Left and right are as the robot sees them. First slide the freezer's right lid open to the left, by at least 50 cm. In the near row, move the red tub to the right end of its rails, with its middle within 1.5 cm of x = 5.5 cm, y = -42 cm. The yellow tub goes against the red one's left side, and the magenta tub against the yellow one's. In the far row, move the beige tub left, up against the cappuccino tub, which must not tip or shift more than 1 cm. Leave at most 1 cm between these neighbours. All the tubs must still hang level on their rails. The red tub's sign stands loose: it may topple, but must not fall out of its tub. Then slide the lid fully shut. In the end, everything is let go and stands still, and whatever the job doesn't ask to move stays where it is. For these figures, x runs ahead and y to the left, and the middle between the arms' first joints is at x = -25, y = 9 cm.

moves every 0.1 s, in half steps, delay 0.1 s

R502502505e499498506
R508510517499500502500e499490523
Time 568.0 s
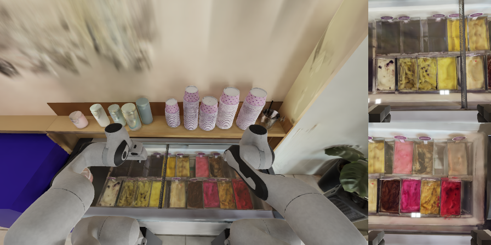C547 R570693352500600501600500500078e571608237 L420694356498600500600502497079e415609240

R520520535499498506500e499480549
R533532551501498509500e498472575
R545542563501498509500e501472596
R554556567501498507500e505474611
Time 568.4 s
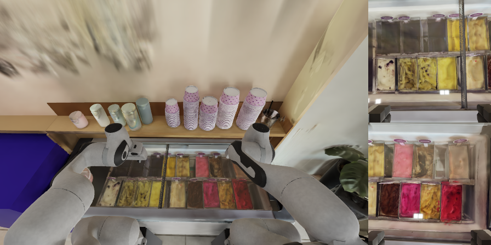C547 R577700361495600502600505501078e571605250 L420694356498600500600502497079e415609240

R570570571501500507500e511480627
R587584567502502505500e518492636
R598594561e527504640
R607604550502502501500e535516639
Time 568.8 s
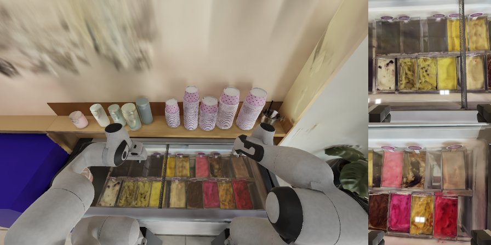C547 R592714373492600502600508500078e574603272 L420694356498600500600502497079e415609240

R613610535501504498500e539530634
R616614519500502496500e543540623
R611612504499502493500e546548611
R603606494499502493500e544552595
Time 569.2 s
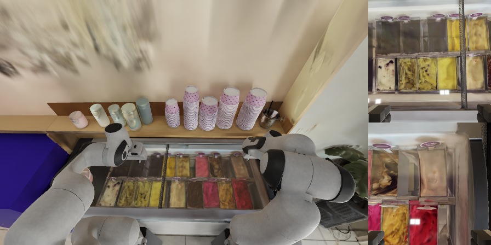C547 R619741378495600502600505497078e583610301 L420694356498600500600502497079e415609240

R589594486499500493500e541552578
R573576481497500492500e533546560
R555554484498500495500e524534541
R530530491e514520523
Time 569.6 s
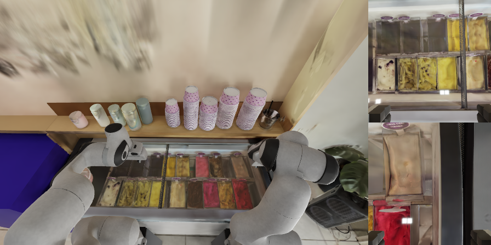C547 R635758374500600499600500497078e590619314 L420694356498600500600502497079e415609240

R511510500e505508509
hold
hold
hold
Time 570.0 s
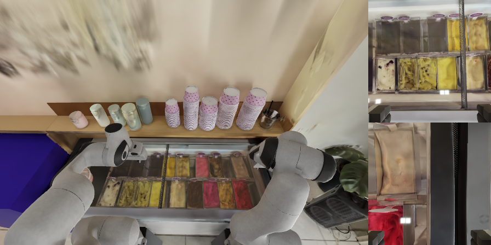C547 R636759374500600500600500497078e592622318 L420694356498600500600502497079e415609240

hold
R503522499
R504542500
R506552501
R503544503
R501528503
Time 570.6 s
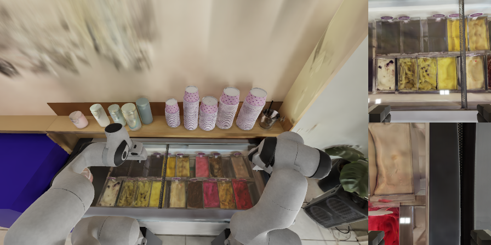C547 R637768373500600499600500497078e594626321 L420694356498600500600502497079e415609240

R501522503
R497514501
R493510501
R488504502
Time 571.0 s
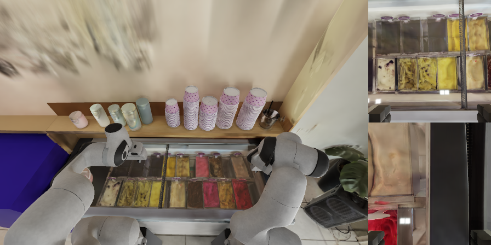C547 R636771373500600500600500497078e595628323 L420694356498600500600502497079e415609240

R489504500
R489502500
R485500500
R473500502
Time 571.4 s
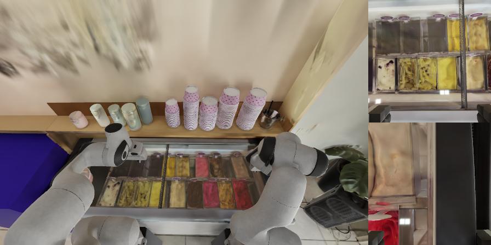C547 R635772374500600500600500497079e595628324 L420694356498600500600502497079e415609240

R461500501
R445500501
R438500502
R429500503
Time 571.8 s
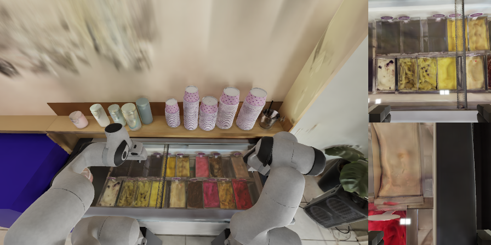C547 R628772374500600500600500497079e591627324 L420694356498600500600502497079e415609240

R423500502
R417500502
R414500503
R417500502
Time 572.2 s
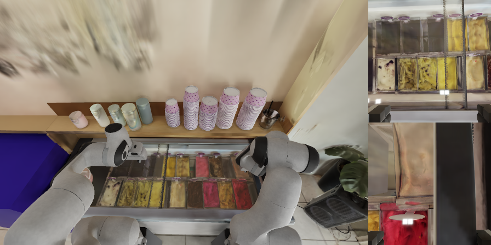C547 R614772374500600500600500497079e585625324 L420694356498600500600502497079e415609240

R419500502
R419500502
R419500502
R419500502
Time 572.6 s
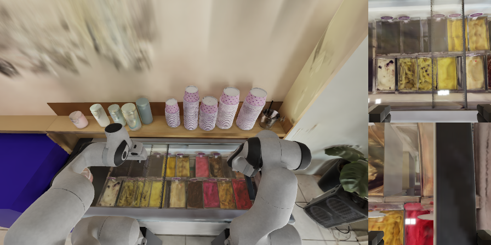C547 R599772374500600500600500497079e578624324 L420694356498600500600502497079e415609240

R419500502
R419500502
R419500502
R419500502
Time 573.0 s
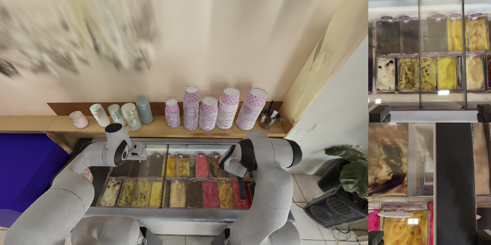C547 R584772375500600500600500497079e570624324 L420694356498600500600502497079e415609240

R419500502
R419500502
R419500502
R419500502
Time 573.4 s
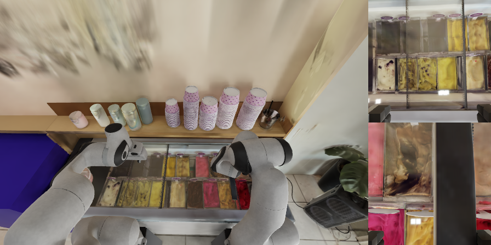C547 R571772375500600500600500497079e563624324 L420694356498600500600502497079e415609240

R419500502
R420500503
R420500503
R421500501
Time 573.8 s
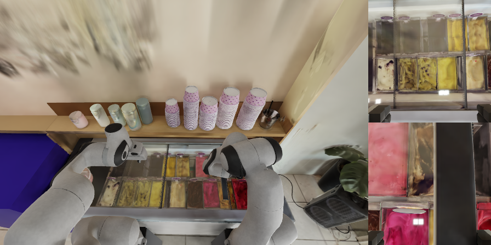C547 R556772376500600500600500497079e555624322 L420694356498600500600502497079e415609240

R420500503
R419500502
R419500502
R419500502
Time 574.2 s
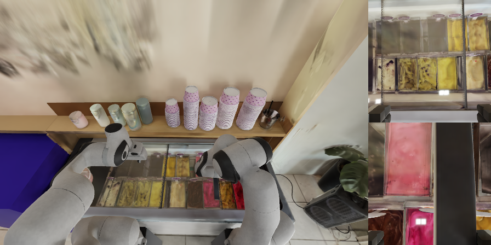C547 R540772376500600500600500497079e546625320 L420694356498600500600502497079e415609240

R420500503
R420500503
R420500503
R421500501
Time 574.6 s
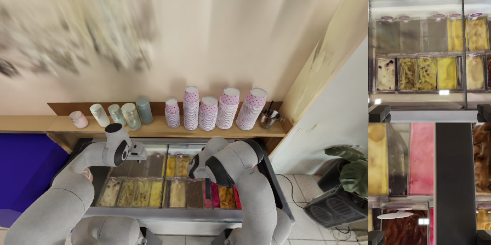C547 R525772376500600500600500497079e539627318 L420694356498600500600502497079e415609240

R428500502
R449500502
R461500501
R467500501
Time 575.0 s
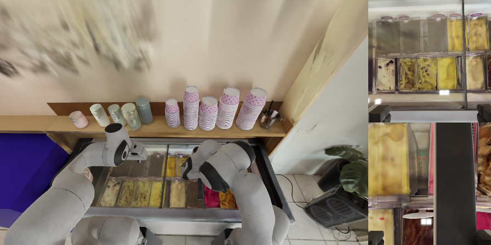C547 R515772377500600500600500497079e534628316 L420694356498600500600502497079e415609240

R464500502
R462500501
R467500501
R476500501
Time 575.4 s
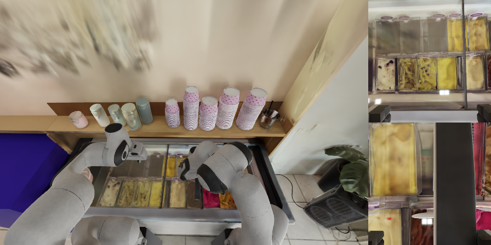C547 R510772377500600500600500497079e532629315 L420694356498600500600502497079e415609240

R478500501
R480500500
R478500501
R476500501
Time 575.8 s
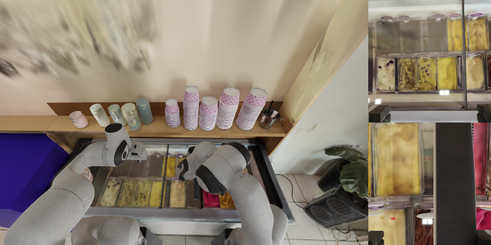C547 R508772377500600500600500497079e531629314 L420694356498600500600502497079e415609240

R478500501
R482500501
R489500500
R491500501
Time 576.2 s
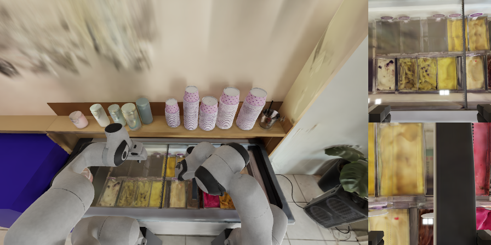C547 R506772377500600500600500497079e530629314 L420694356498600500600502497079e415609240

R491500501
R491500501
R491500501
R491500501
R491500501
R510488498
R526474496
R547464487
R556466480
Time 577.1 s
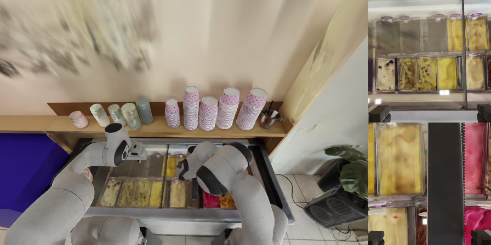C547 R511767376500600500600500497078e533626313 L420694356498600500600502497079e415609240

R560484476
R560496476
R563502475
R560500476
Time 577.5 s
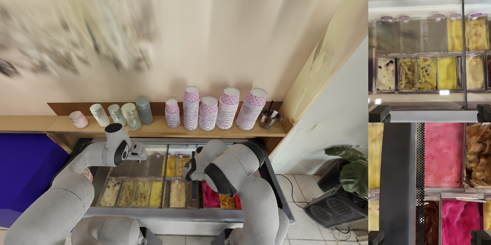C547 R524766371500600500600500497078e539621311 L420694356498600500600502497079e415609240

R560502476501500498500
R560508476
R558516477501498494500
R557518479499500493500
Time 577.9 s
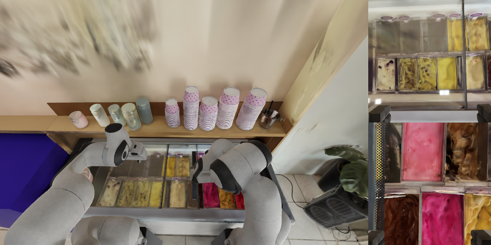C547 R537767366503600500600497497078e543620312 L420694356498600500600502497079e415609240

R556524480499500491500
R556528480500498489500
R558532481500498489500
R555532482499500491500
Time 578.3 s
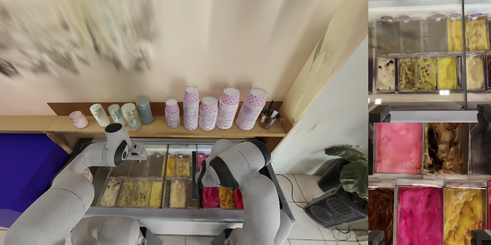C547 R549773361510600499599490497078e544623316 L420694356498600500600502497079e415609240

R555532484501500492500
R555530482501500492500
R552532479501500492500
R552532481499498491500
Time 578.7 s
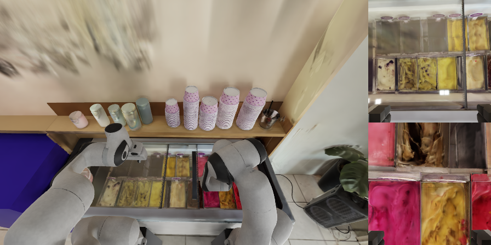C547 R561779357516599499599484497078e544629322 L420694356498600500600502497079e415609240

R554532481499498491500
R555532482499500491500
R555532482501500492500
R555532482501500492500
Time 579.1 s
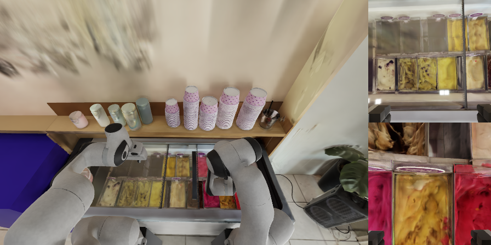C547 R572786353523597499597477497078e544636329 L420694356498600500600502497079e415609240

R554532481499500491500
R553532483499498491500
R531520494
R527518494
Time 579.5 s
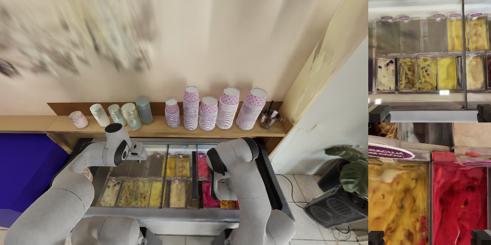C547 R582791350528596498596472498078e546643335 L420694356498600500600502497079e415609240

R525516491501500498500
R536522487
R520516493
R509514499
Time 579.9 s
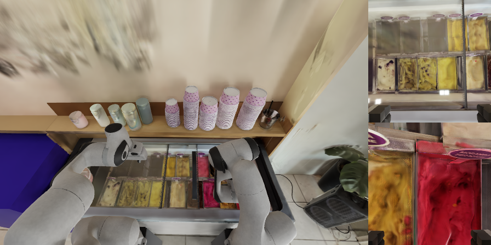C547 R589795347530595499595470497078e550648339 L420694356498600500600502497079e415609240

R508514501
R512518497
R512516498
R507512499
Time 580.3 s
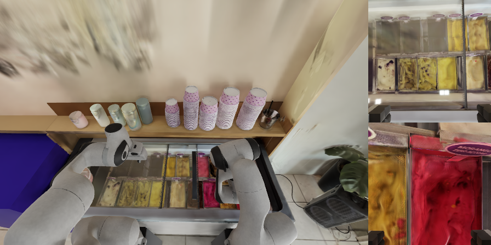C547 R591798347530595499595470497078e552651341 L420694356498600500600502497079e415609240

R506512501
R507514499
R507512499
R504508500
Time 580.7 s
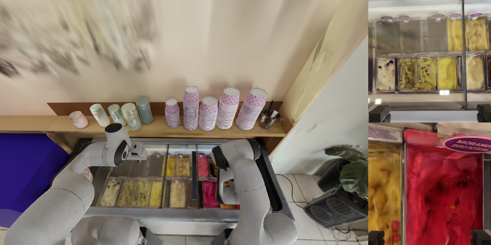C547 R592800346530595499595470497078e554653343 L420694356498600500600502497079e415609240

hold
hold
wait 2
R502512501
R506522501
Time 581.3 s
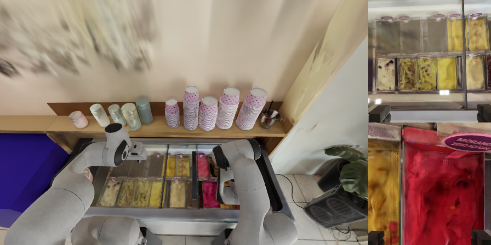C547 R593801347530596499596470498078e555655344 L420694356498600500600502497079e415609240

R506530501
R502530501
R506524501
R513518501
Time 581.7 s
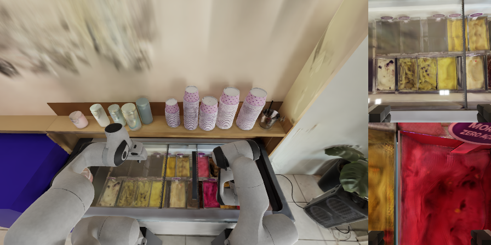C547 R594806346530596499596470498078e556660345 L420694356498600500600502497079e415609240

R517510501
R517508501
R520506500
R524502499
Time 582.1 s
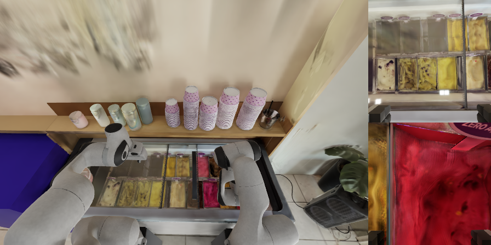C547 R595808347529596499596471497078e559662347 L420694356498600500600502497079e415609240

R527496498
R529494499
R538496499
R546500498
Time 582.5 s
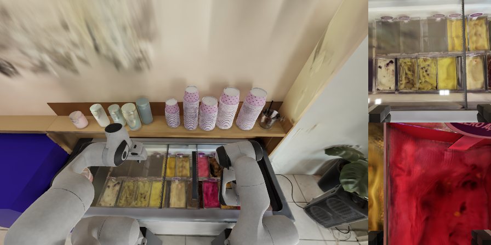C547 R597808346528596499596472498079e562663347 L420694356498600500600502497079e415609240

R551504498
R550502500
R550504500
R551504498
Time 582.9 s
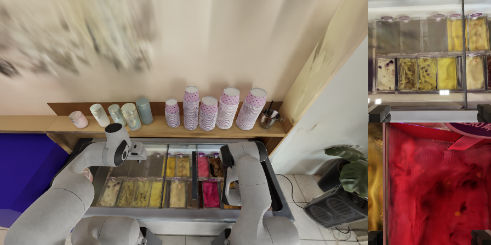C547 R603808346528596499596472498079e566663348 L420694356498600500600502497079e415609240

R551502498
R551500498e519506502
R549500497e519506502
R545500497
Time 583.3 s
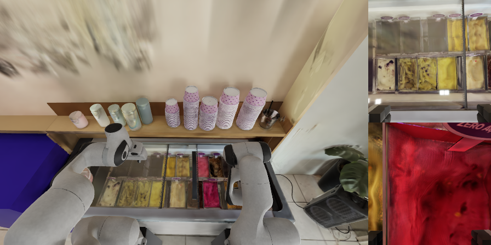C547 R610809346528596499596472498079e571664348 L420694356498600500600502497079e415609240

R536498498
R533500499
R533502499
R533502499
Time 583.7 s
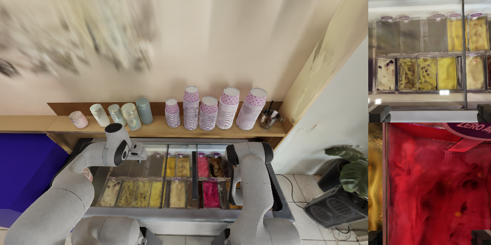C547 R612809346528596499596472498078e574664348 L420694356498600500600502497079e415609240

R544504499e519508502
R548504501e523508501
R548506501
R535504500
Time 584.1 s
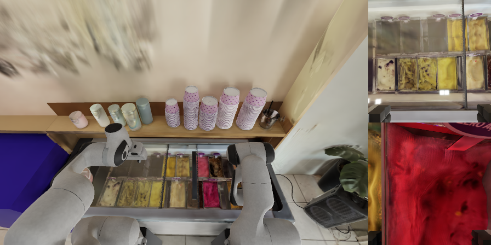C547 R615809346528596499596472498079e575664348 L420694356498600500600502497079e415609240

R522496499
R520496500
R520496500
R520496500
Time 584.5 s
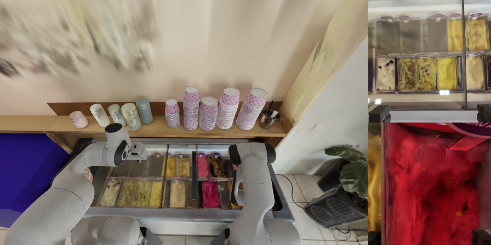C547 R616809346528596499596472498079e577665348 L420694356498600500600502497079e415609240

R520496500
R500500500500500500500
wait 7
R494482499
R485464500
R474444500
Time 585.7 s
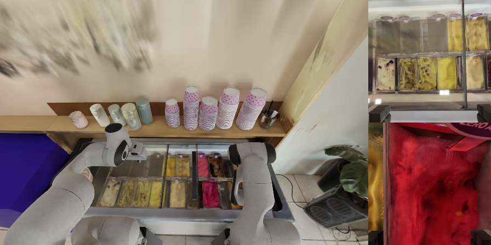C547 R615806346528596500596472497078e575662347 L420694356498600500600502497079e415609240

R466440499
R452462499
R439484500
R430500501
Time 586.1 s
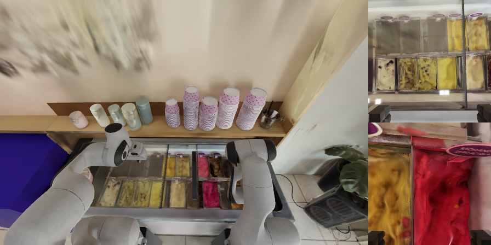C547 R606798347528596500596472498078e567653344 L420694356498600500600502497079e415609240

R431500499499500497500
R435500499
R433498500
R432498501
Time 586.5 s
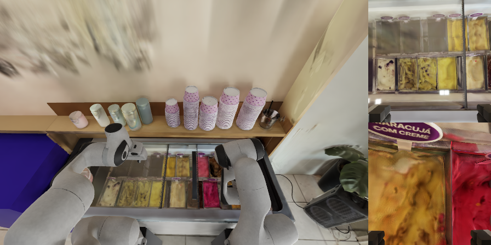C547 R593799347529596500596471498078e554652342 L420694356498600500600502497079e415609240

R433498500
R434500498
R434500498498502499500
R439500500
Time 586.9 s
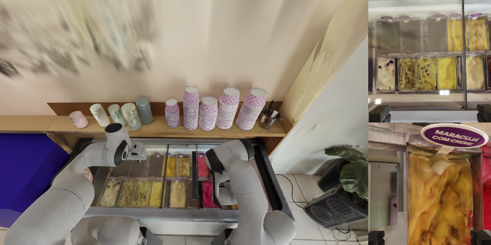C547 R579799347529596500596471497078e543651338 L420694356498600500600502497079e415609240

R447502501
R460504498
R479502498
R481502498
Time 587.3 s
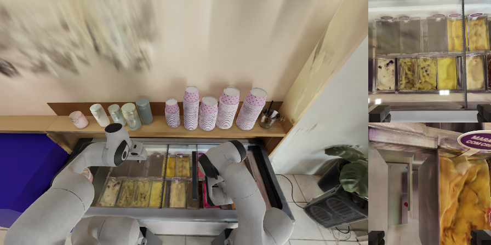C547 R571799347529596499596471497078e536651335 L420694356498600500600502497079e415609240

R478502500
R473502497
R476502496
R482502497
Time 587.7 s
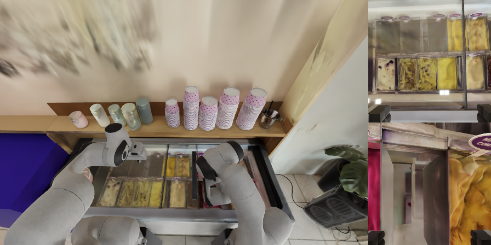C547 R568799347529596499596471497078e533651333 L420694356498600500600502497079e415609240

R483502499
R481502498
R482502497
R488502497
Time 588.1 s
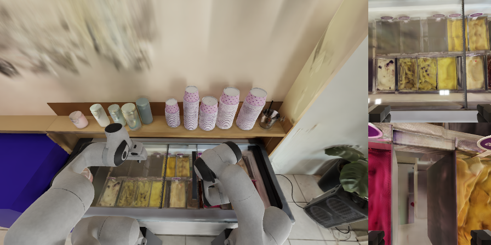C547 R565800348529596499596471497078e531651332 L420694356498600500600502497079e415609240

R494502498
R499500497
R497500497
R497500497
R496500498
hold
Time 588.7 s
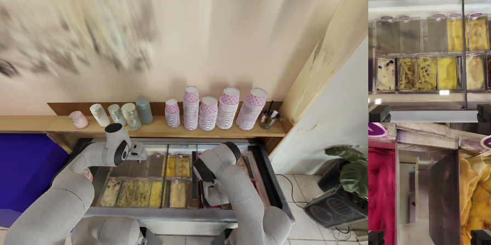C547 R564800347529596499596471497078e531652332 L420694356498600500600502497079e415609240

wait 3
R498510499
R498522499
R500532500
R504532502
R508524501
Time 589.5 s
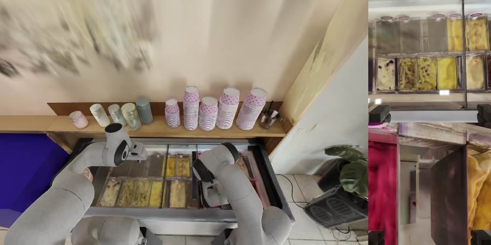C547 R564805347529596498596471497078e530655334 L420694356498600500600502497079e415609240

R513518501
R517514501
R515510500
R520506500
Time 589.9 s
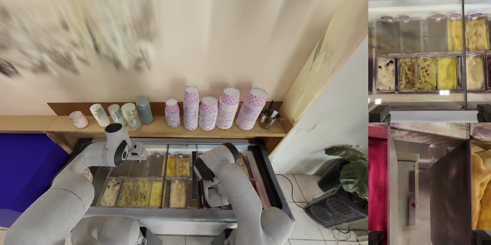C547 R566807347529596499596471497078e532658336 L420694356498600500600502497079e415609240

R524506499
R533508499
R536506498
R543504496
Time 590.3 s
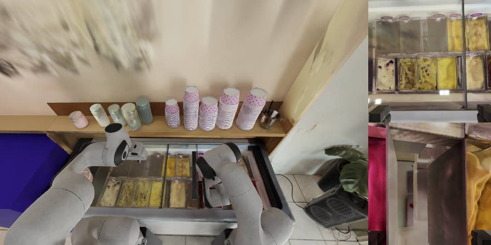C547 R569808347529596499596471497079e535659338 L420694356498600500600502497079e415609240

R545500497
R551498498
R554498497
R538502497
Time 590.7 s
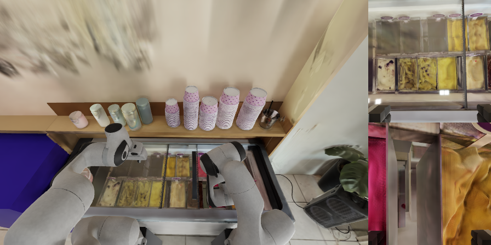C547 R576807347529596498596471497079e540660341 L420694356498600500600502497079e415609240

R533504499
R531506498e513514510
R536504498
R538504497
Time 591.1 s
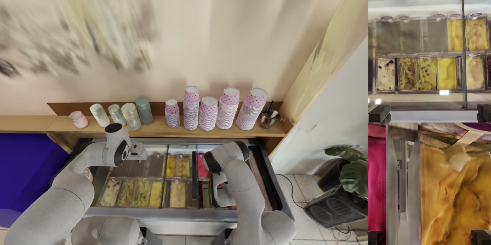C547 R581808347528596499596472497079e545661343 L420694356498600500600502497079e415609240

R531502498
R518502499
R518502499
R522504499
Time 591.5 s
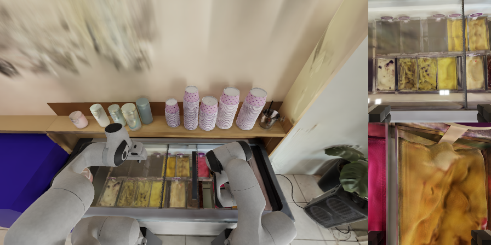C547 R585808347529596499596471497078e548661344 L420694356498600500600502497079e415609240

R525502498
R525506498
R520502498
R518502499
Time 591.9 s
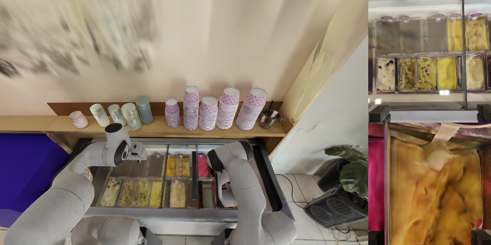C547 R587808347528596499596472497079e549662344 L420694356498600500600502497079e415609240

R516500498
R516500498
R516500498
R500500500
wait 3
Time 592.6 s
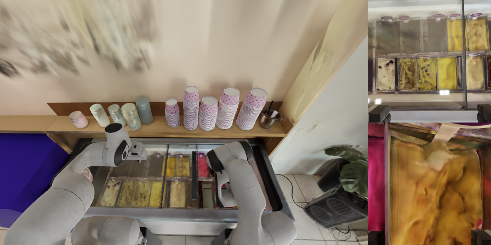C547 R587808347529596499596471497078e549662344 L420694356498600500600502497079e415609240

hold
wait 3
R496482505
R492462509
R492442518500500504500
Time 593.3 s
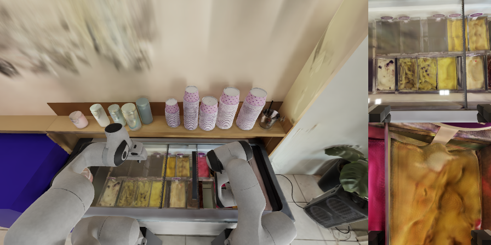C547 R587806348529596499596471497078e549659343 L420694356498600500600502497079e415609240

R496436524499498508500
R506448537498498514500
R508456547500500520500
R506468557501500524500
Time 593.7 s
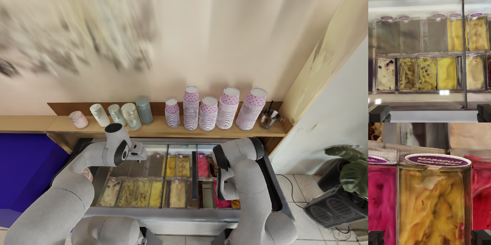C547 R587794356521598500598479497078e559644339 L420694356498600500600502497079e415609240

R504474558499500523500
R502484562499500523500
R499492563501498522500
R503500564501498524500
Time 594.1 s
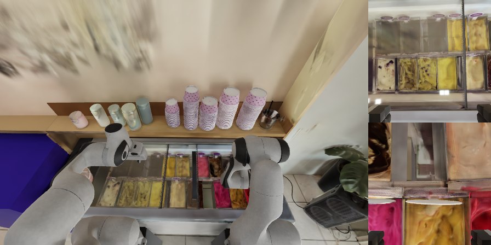C547 R588790369504600500600496497078e579638336 L420694356498600500600502497079e415609240

R505502565501500524500
R503506569501500524500
R500510567501498522500
R499516565500498522500
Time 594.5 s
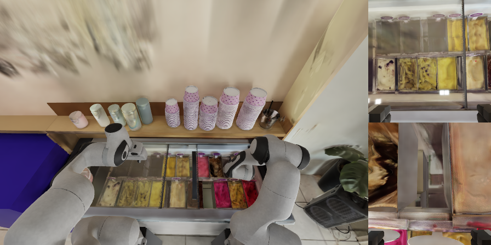C547 R590790380490599500599510497078e595641334 L420694356498600500600502497079e415609240

R500520565500500522500
R501520559501500522500
R501518548501500518500
R500514537500498515500
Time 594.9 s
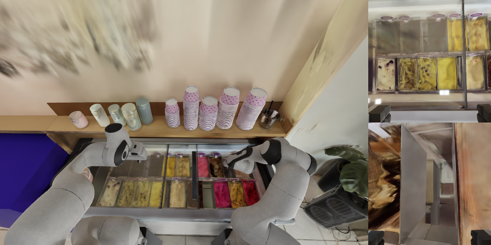C547 R591795393476597500597524497078e608650333 L420694356498600500600502497079e415609240

R496506524501498509500
R497504523
R498504519
R498506521
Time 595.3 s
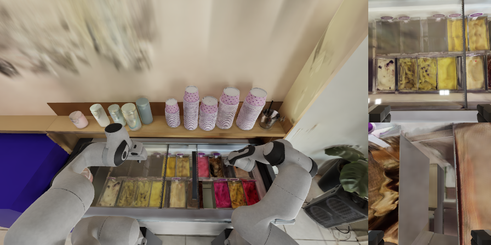C547 R592797398471596501596529498078e612655334 L420694356498600500600502497079e415609240

R498506519
R500504515
R500502515
R497504516
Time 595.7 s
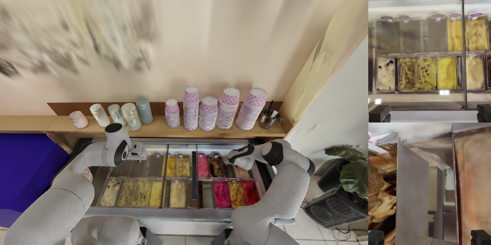C547 R592799401470596501595530498078e611657335 L420694356498600500600502497079e415609240

R498504514
R498502510
R498498504
R497496501
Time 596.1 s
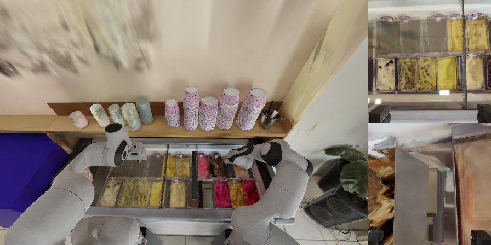C547 R592799403470596500596530498078e611659336 L420694356498600500600502497079e415609240

R497496501
R497496503
R497496503
R497496501
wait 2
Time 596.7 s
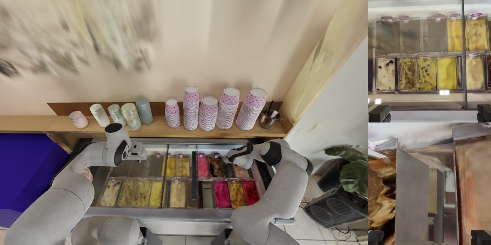C547 R592799403470596500595530498078e611659336 L420694356498600500600502497079e415609240

hold
R500506500
R497514501
R497524501
R498530504
R494526504
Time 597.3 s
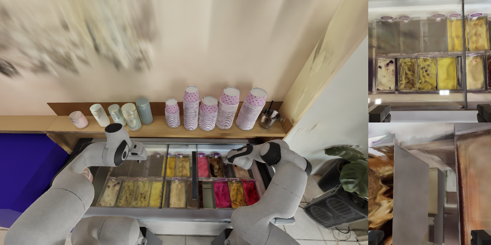C547 R591803402470595500595530498078e610661336 L420694356498600500600502497079e415609240

R488518503
R486510503
R486506503
R481508503
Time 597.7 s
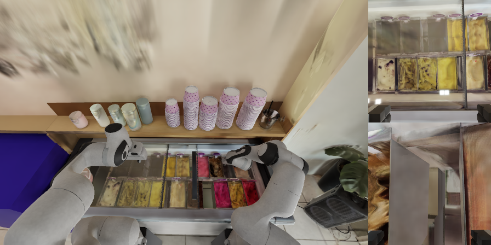C547 R590805403470596500595530498078e609663338 L420694356498600500600502497079e415609240

R478506501
R473506502
R471504501
R470504500
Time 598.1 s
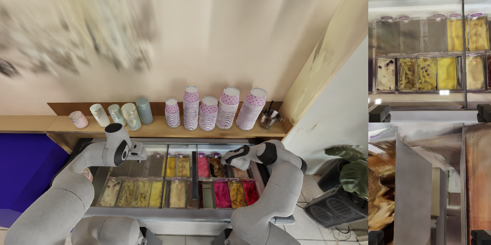C547 R587805403471596500596529498079e608663339 L420694356498600500600502497079e415609240

R468508499
R463510500
R462508501
R461506501
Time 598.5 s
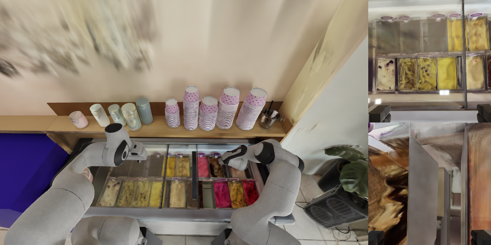C547 R582806403471596500596529498078e605663340 L420694356498600500600502497079e415609240

R456500501e478500510
R447502501
R454504500
R470506500
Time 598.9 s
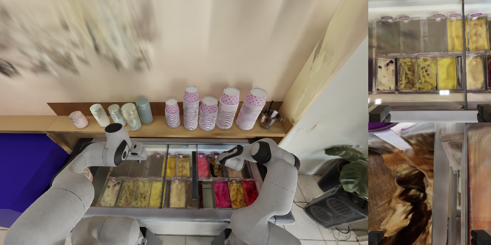C547 R574806403470596500596530498078e602663342 L420694356498600500600502497079e415609240

R474504500
R476502501
R472506499
R476502501
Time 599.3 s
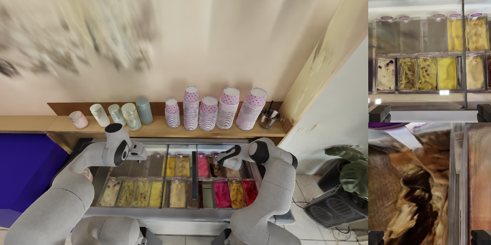C547 R572806403471596500596529498078e600663342 L420694356498600500600502497079e415609240

R480502500
R478500500
R477502499
R474502500
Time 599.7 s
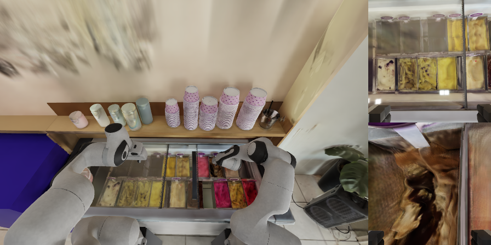C547 R569806403471596500596529498078e599663343 L420694356498600500600502497079e415609240

R480504500
R487504499
R489504500
R489504500
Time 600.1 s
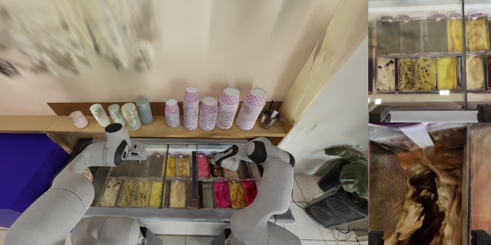C547 R568805404471596500596529498078e598663343 L420694356498600500600502497079e415609240

R489504500
R500500500
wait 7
R504482495
R509462489
R504442476499500497500
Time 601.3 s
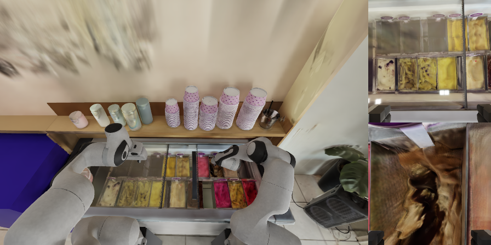C547 R568802403470595501595530498078e598660342 L420694356498600500600502497079e415609240

R493438466500500496500
R479446458500500489500
R478452456500502485500
R478456456499502482500
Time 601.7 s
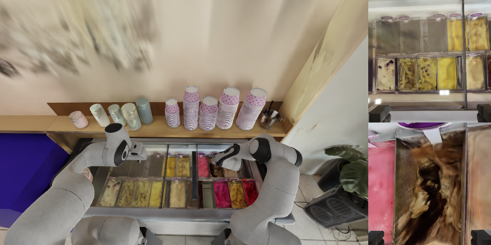C547 R565791395476597500597524498078e593647338 L420694356498600500600502497079e415609240

R476454459501500483500
R473454462501500483500
R467456464501502483500
R458458471501502483500
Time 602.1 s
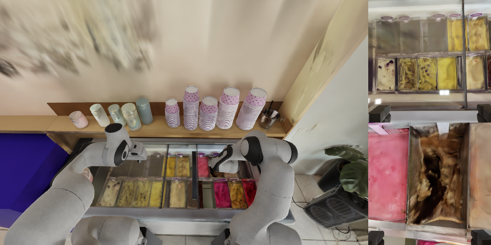C547 R559781387487599500599513498078e578635334 L420694356498600500600502497079e415609240

R456460475501502483500
R455462479501502483500
R454462480499500482500
R451462481500500485500
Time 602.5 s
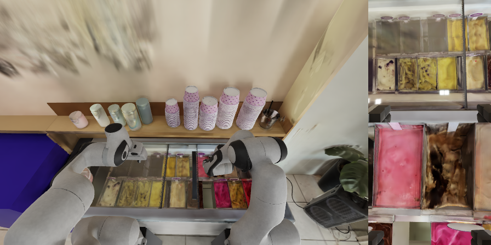C547 R548774382499600499600501498078e562627327 L420694356498600500600502497079e415609240

R451460481500502485500
R453462482501502483500
R451464483501502483500
R445470487501500483500
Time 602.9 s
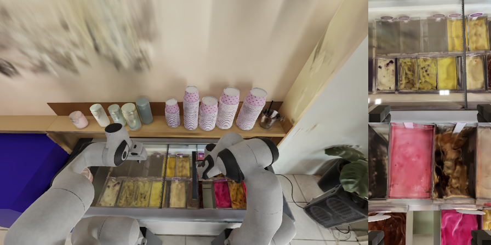C547 R536766378510600499600490498078e550622318 L420694356498600500600502497079e415609240

R445476492501500483500
R446486499500502489500
R452494501
R466498503501502498500
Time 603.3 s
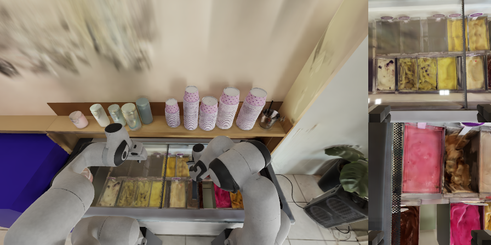C547 R525763376517599499599483498078e542621312 L420694356498600500600502497079e415609240

R482500506
R480498502
R483500504
R479500504
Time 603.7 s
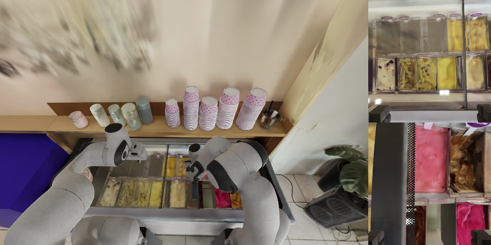C547 R521763376518598499598482498078e540622312 L420694356498600500600502497079e415609240

R480500502
R484500502
R486500503
R484500502
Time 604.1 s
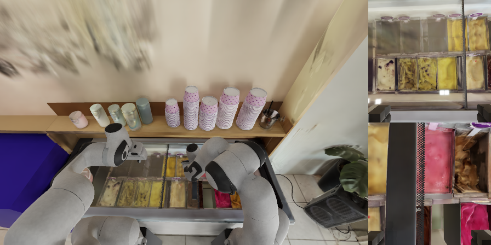C547 R518764376518598499598482498078e539622312 L420694356498600500600502497079e415609240

R484500502
R490498502
R497498503
hold
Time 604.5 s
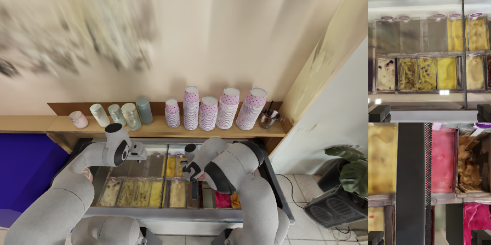C547 R516764376518598499598482498078e538623313 L420694356498600500600502497079e415609240

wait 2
R502514501
R502528501
R501534503
R498526504
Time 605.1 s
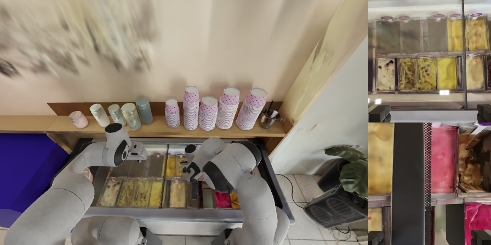C547 R516768377518598499598482497078e537625314 L420694356498600500600502497079e415609240

R502512501
R506508501
R511504500
R511502500
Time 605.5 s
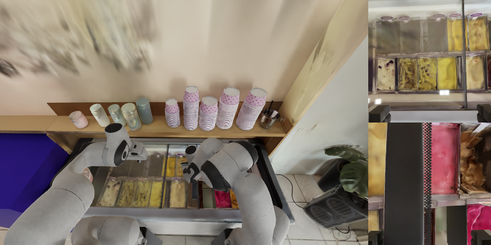C547 R517770377518598499598482497078e536627316 L420694356498600500600502497079e415609240

R512500498
R516500498
R529500499
R540500498
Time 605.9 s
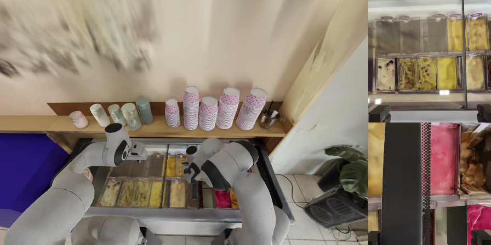C547 R518770377517598499598483497078e537626316 L420694356498600500600502497079e415609240

R555500497
R562500498
R571500497
R578500496
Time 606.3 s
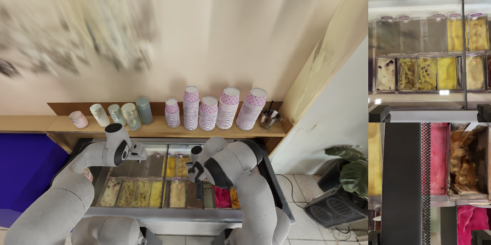C547 R528770376517598499598483497078e540625317 L420694356498600500600502497079e415609240

R584500497
R584500497
R582500496
R580500497
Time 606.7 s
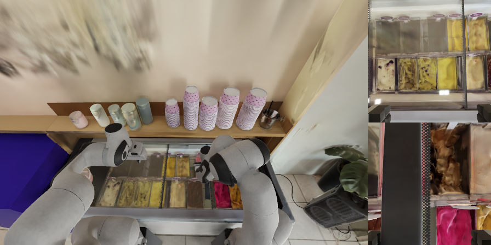C547 R541770376517598499598483497078e545624318 L420694356498600500600502497079e415609240

R581500498
R582500496
R582500496
R581500498
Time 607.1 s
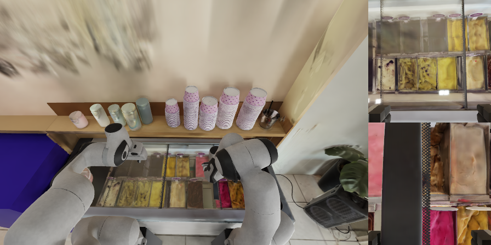C547 R558770376517598499598483497078e552623320 L420694356498600500600502497079e415609240

R580500497
R581500498
R581500498
R581500498
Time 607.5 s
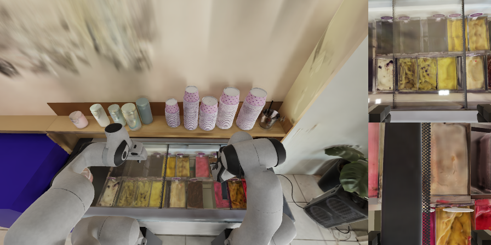C547 R572770375517598499598483497078e559623322 L420694356498600500600502497079e415609240

R581500498
R580500497
R580500497
R580500497
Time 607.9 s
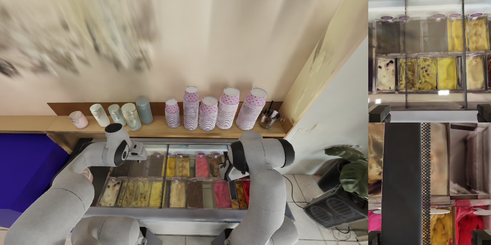C547 R587770375517598499598483497078e566623323 L420694356498600500600502497079e415609240

R581500498
R581500498
R580500497
R580500497e533506503
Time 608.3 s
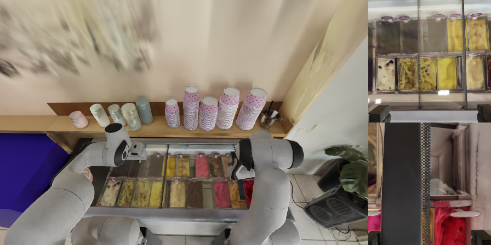C547 R602770375517598499598483497078e574624324 L420694356498600500600502497079e415609240

R580500497e533506503
R580500497
R580500497
R580500497
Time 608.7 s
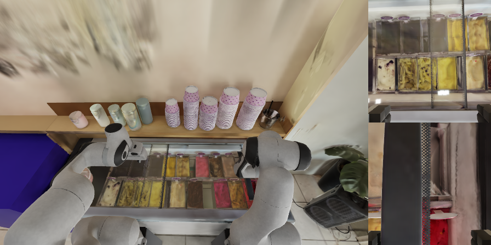C547 R615770374517598499598483497078e581625325 L420694356498600500600502497079e415609240

R580500497
R580500497
R580500497
R575500497
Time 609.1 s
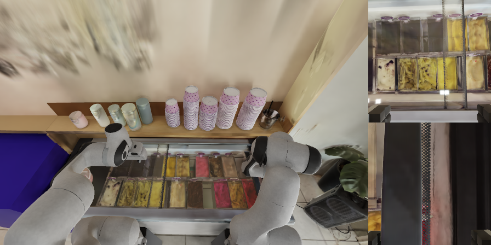C547 R631770374517598499598483497078e590627324 L420694356498600500600502497079e415609240

R551500498
R539500499
R535500500
R538500499
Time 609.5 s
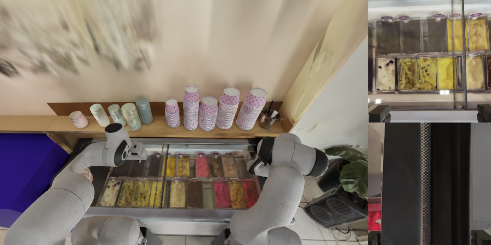C547 R638770374517599499598483497078e595628323 L420694356498600500600502497079e415609240

R542500498
R533500499
R524500499
R520500500
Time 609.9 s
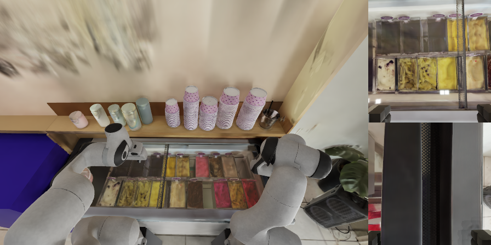C547 R644770373517599499598483497078e598629323 L420694356498600500600502497079e415609240

R522500499
R520500500
R522500499
R522500499
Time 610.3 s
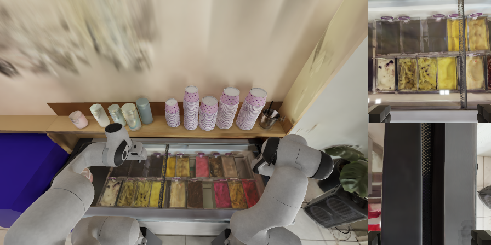C547 R646770373517599499598483497078e599629323 L420694356498600500600502497079e415609240

R518500499
R518500499
R518500499
R518500499
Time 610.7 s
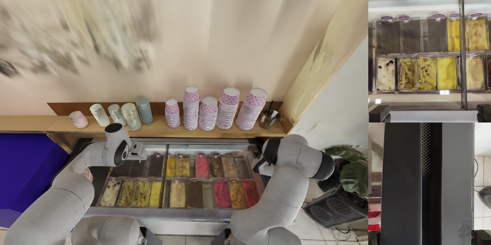C547 R647770373517599499599483497079e599628321 L420694356498600500600502497079e415609240

R518500499
R518500499
R518500499
R518500499
R518500499
R518500499
R518500499
R504492500
R489484500
R486456498
R486436498
R484426491
R480428485
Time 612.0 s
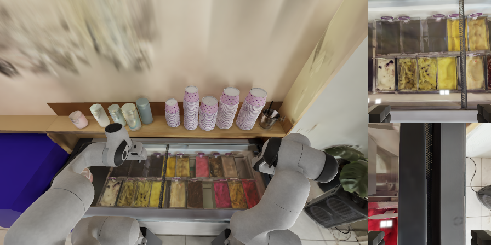C547 R644759373518598499598482497078e594621315 L420694356498600500600502497079e415609240

R471430481
R473428482
R473430482
R471430481
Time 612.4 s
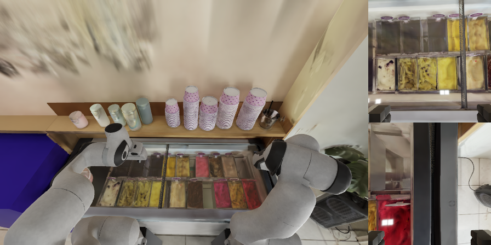C547 R639744370517598499598483497078e589612304 L420694356498600500600502497079e415609240

R481460488
R496488494
R504510500
R501504503
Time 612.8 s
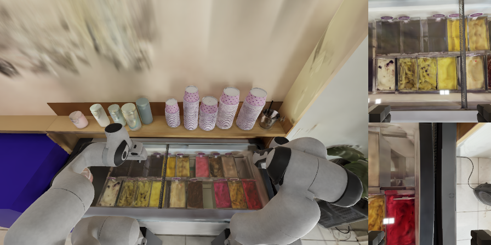C547 R636739368517598499598483497078e586608297 L420694356498600500600502497079e415609240

hold
hold
hold
hold
hold
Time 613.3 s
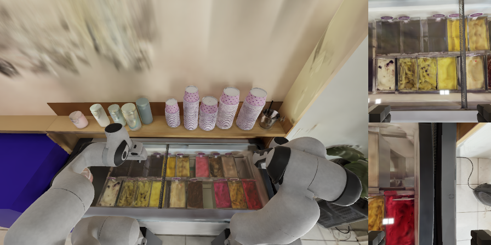C547 R636739369518598499598482497078e586609298 L420694356498600500600502497079e415609240

hold
hold
hold
hold
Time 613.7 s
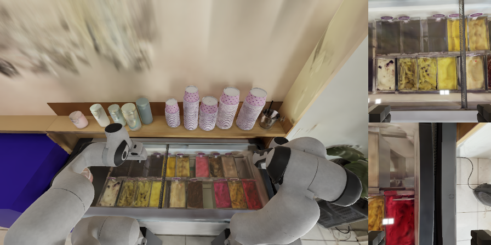C547 R636739369518598499598482497078e586609298 L420694356498600500600502497079e415609240

hold
hold
hold
hold
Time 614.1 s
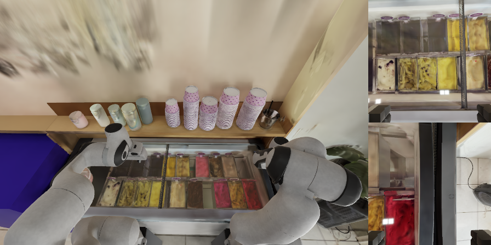C547 R636739369518598499598482497078e586609298 L420694356498600500600502497079e415609240

hold
hold
hold
hold
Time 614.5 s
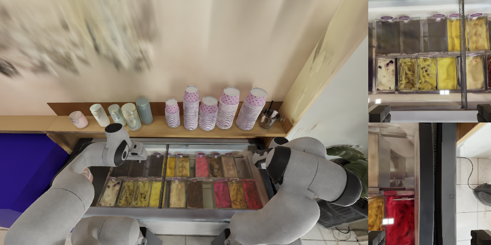C547 R636739369518598499598482497078e586609298 L420694356498600500600502497079e415609240

done
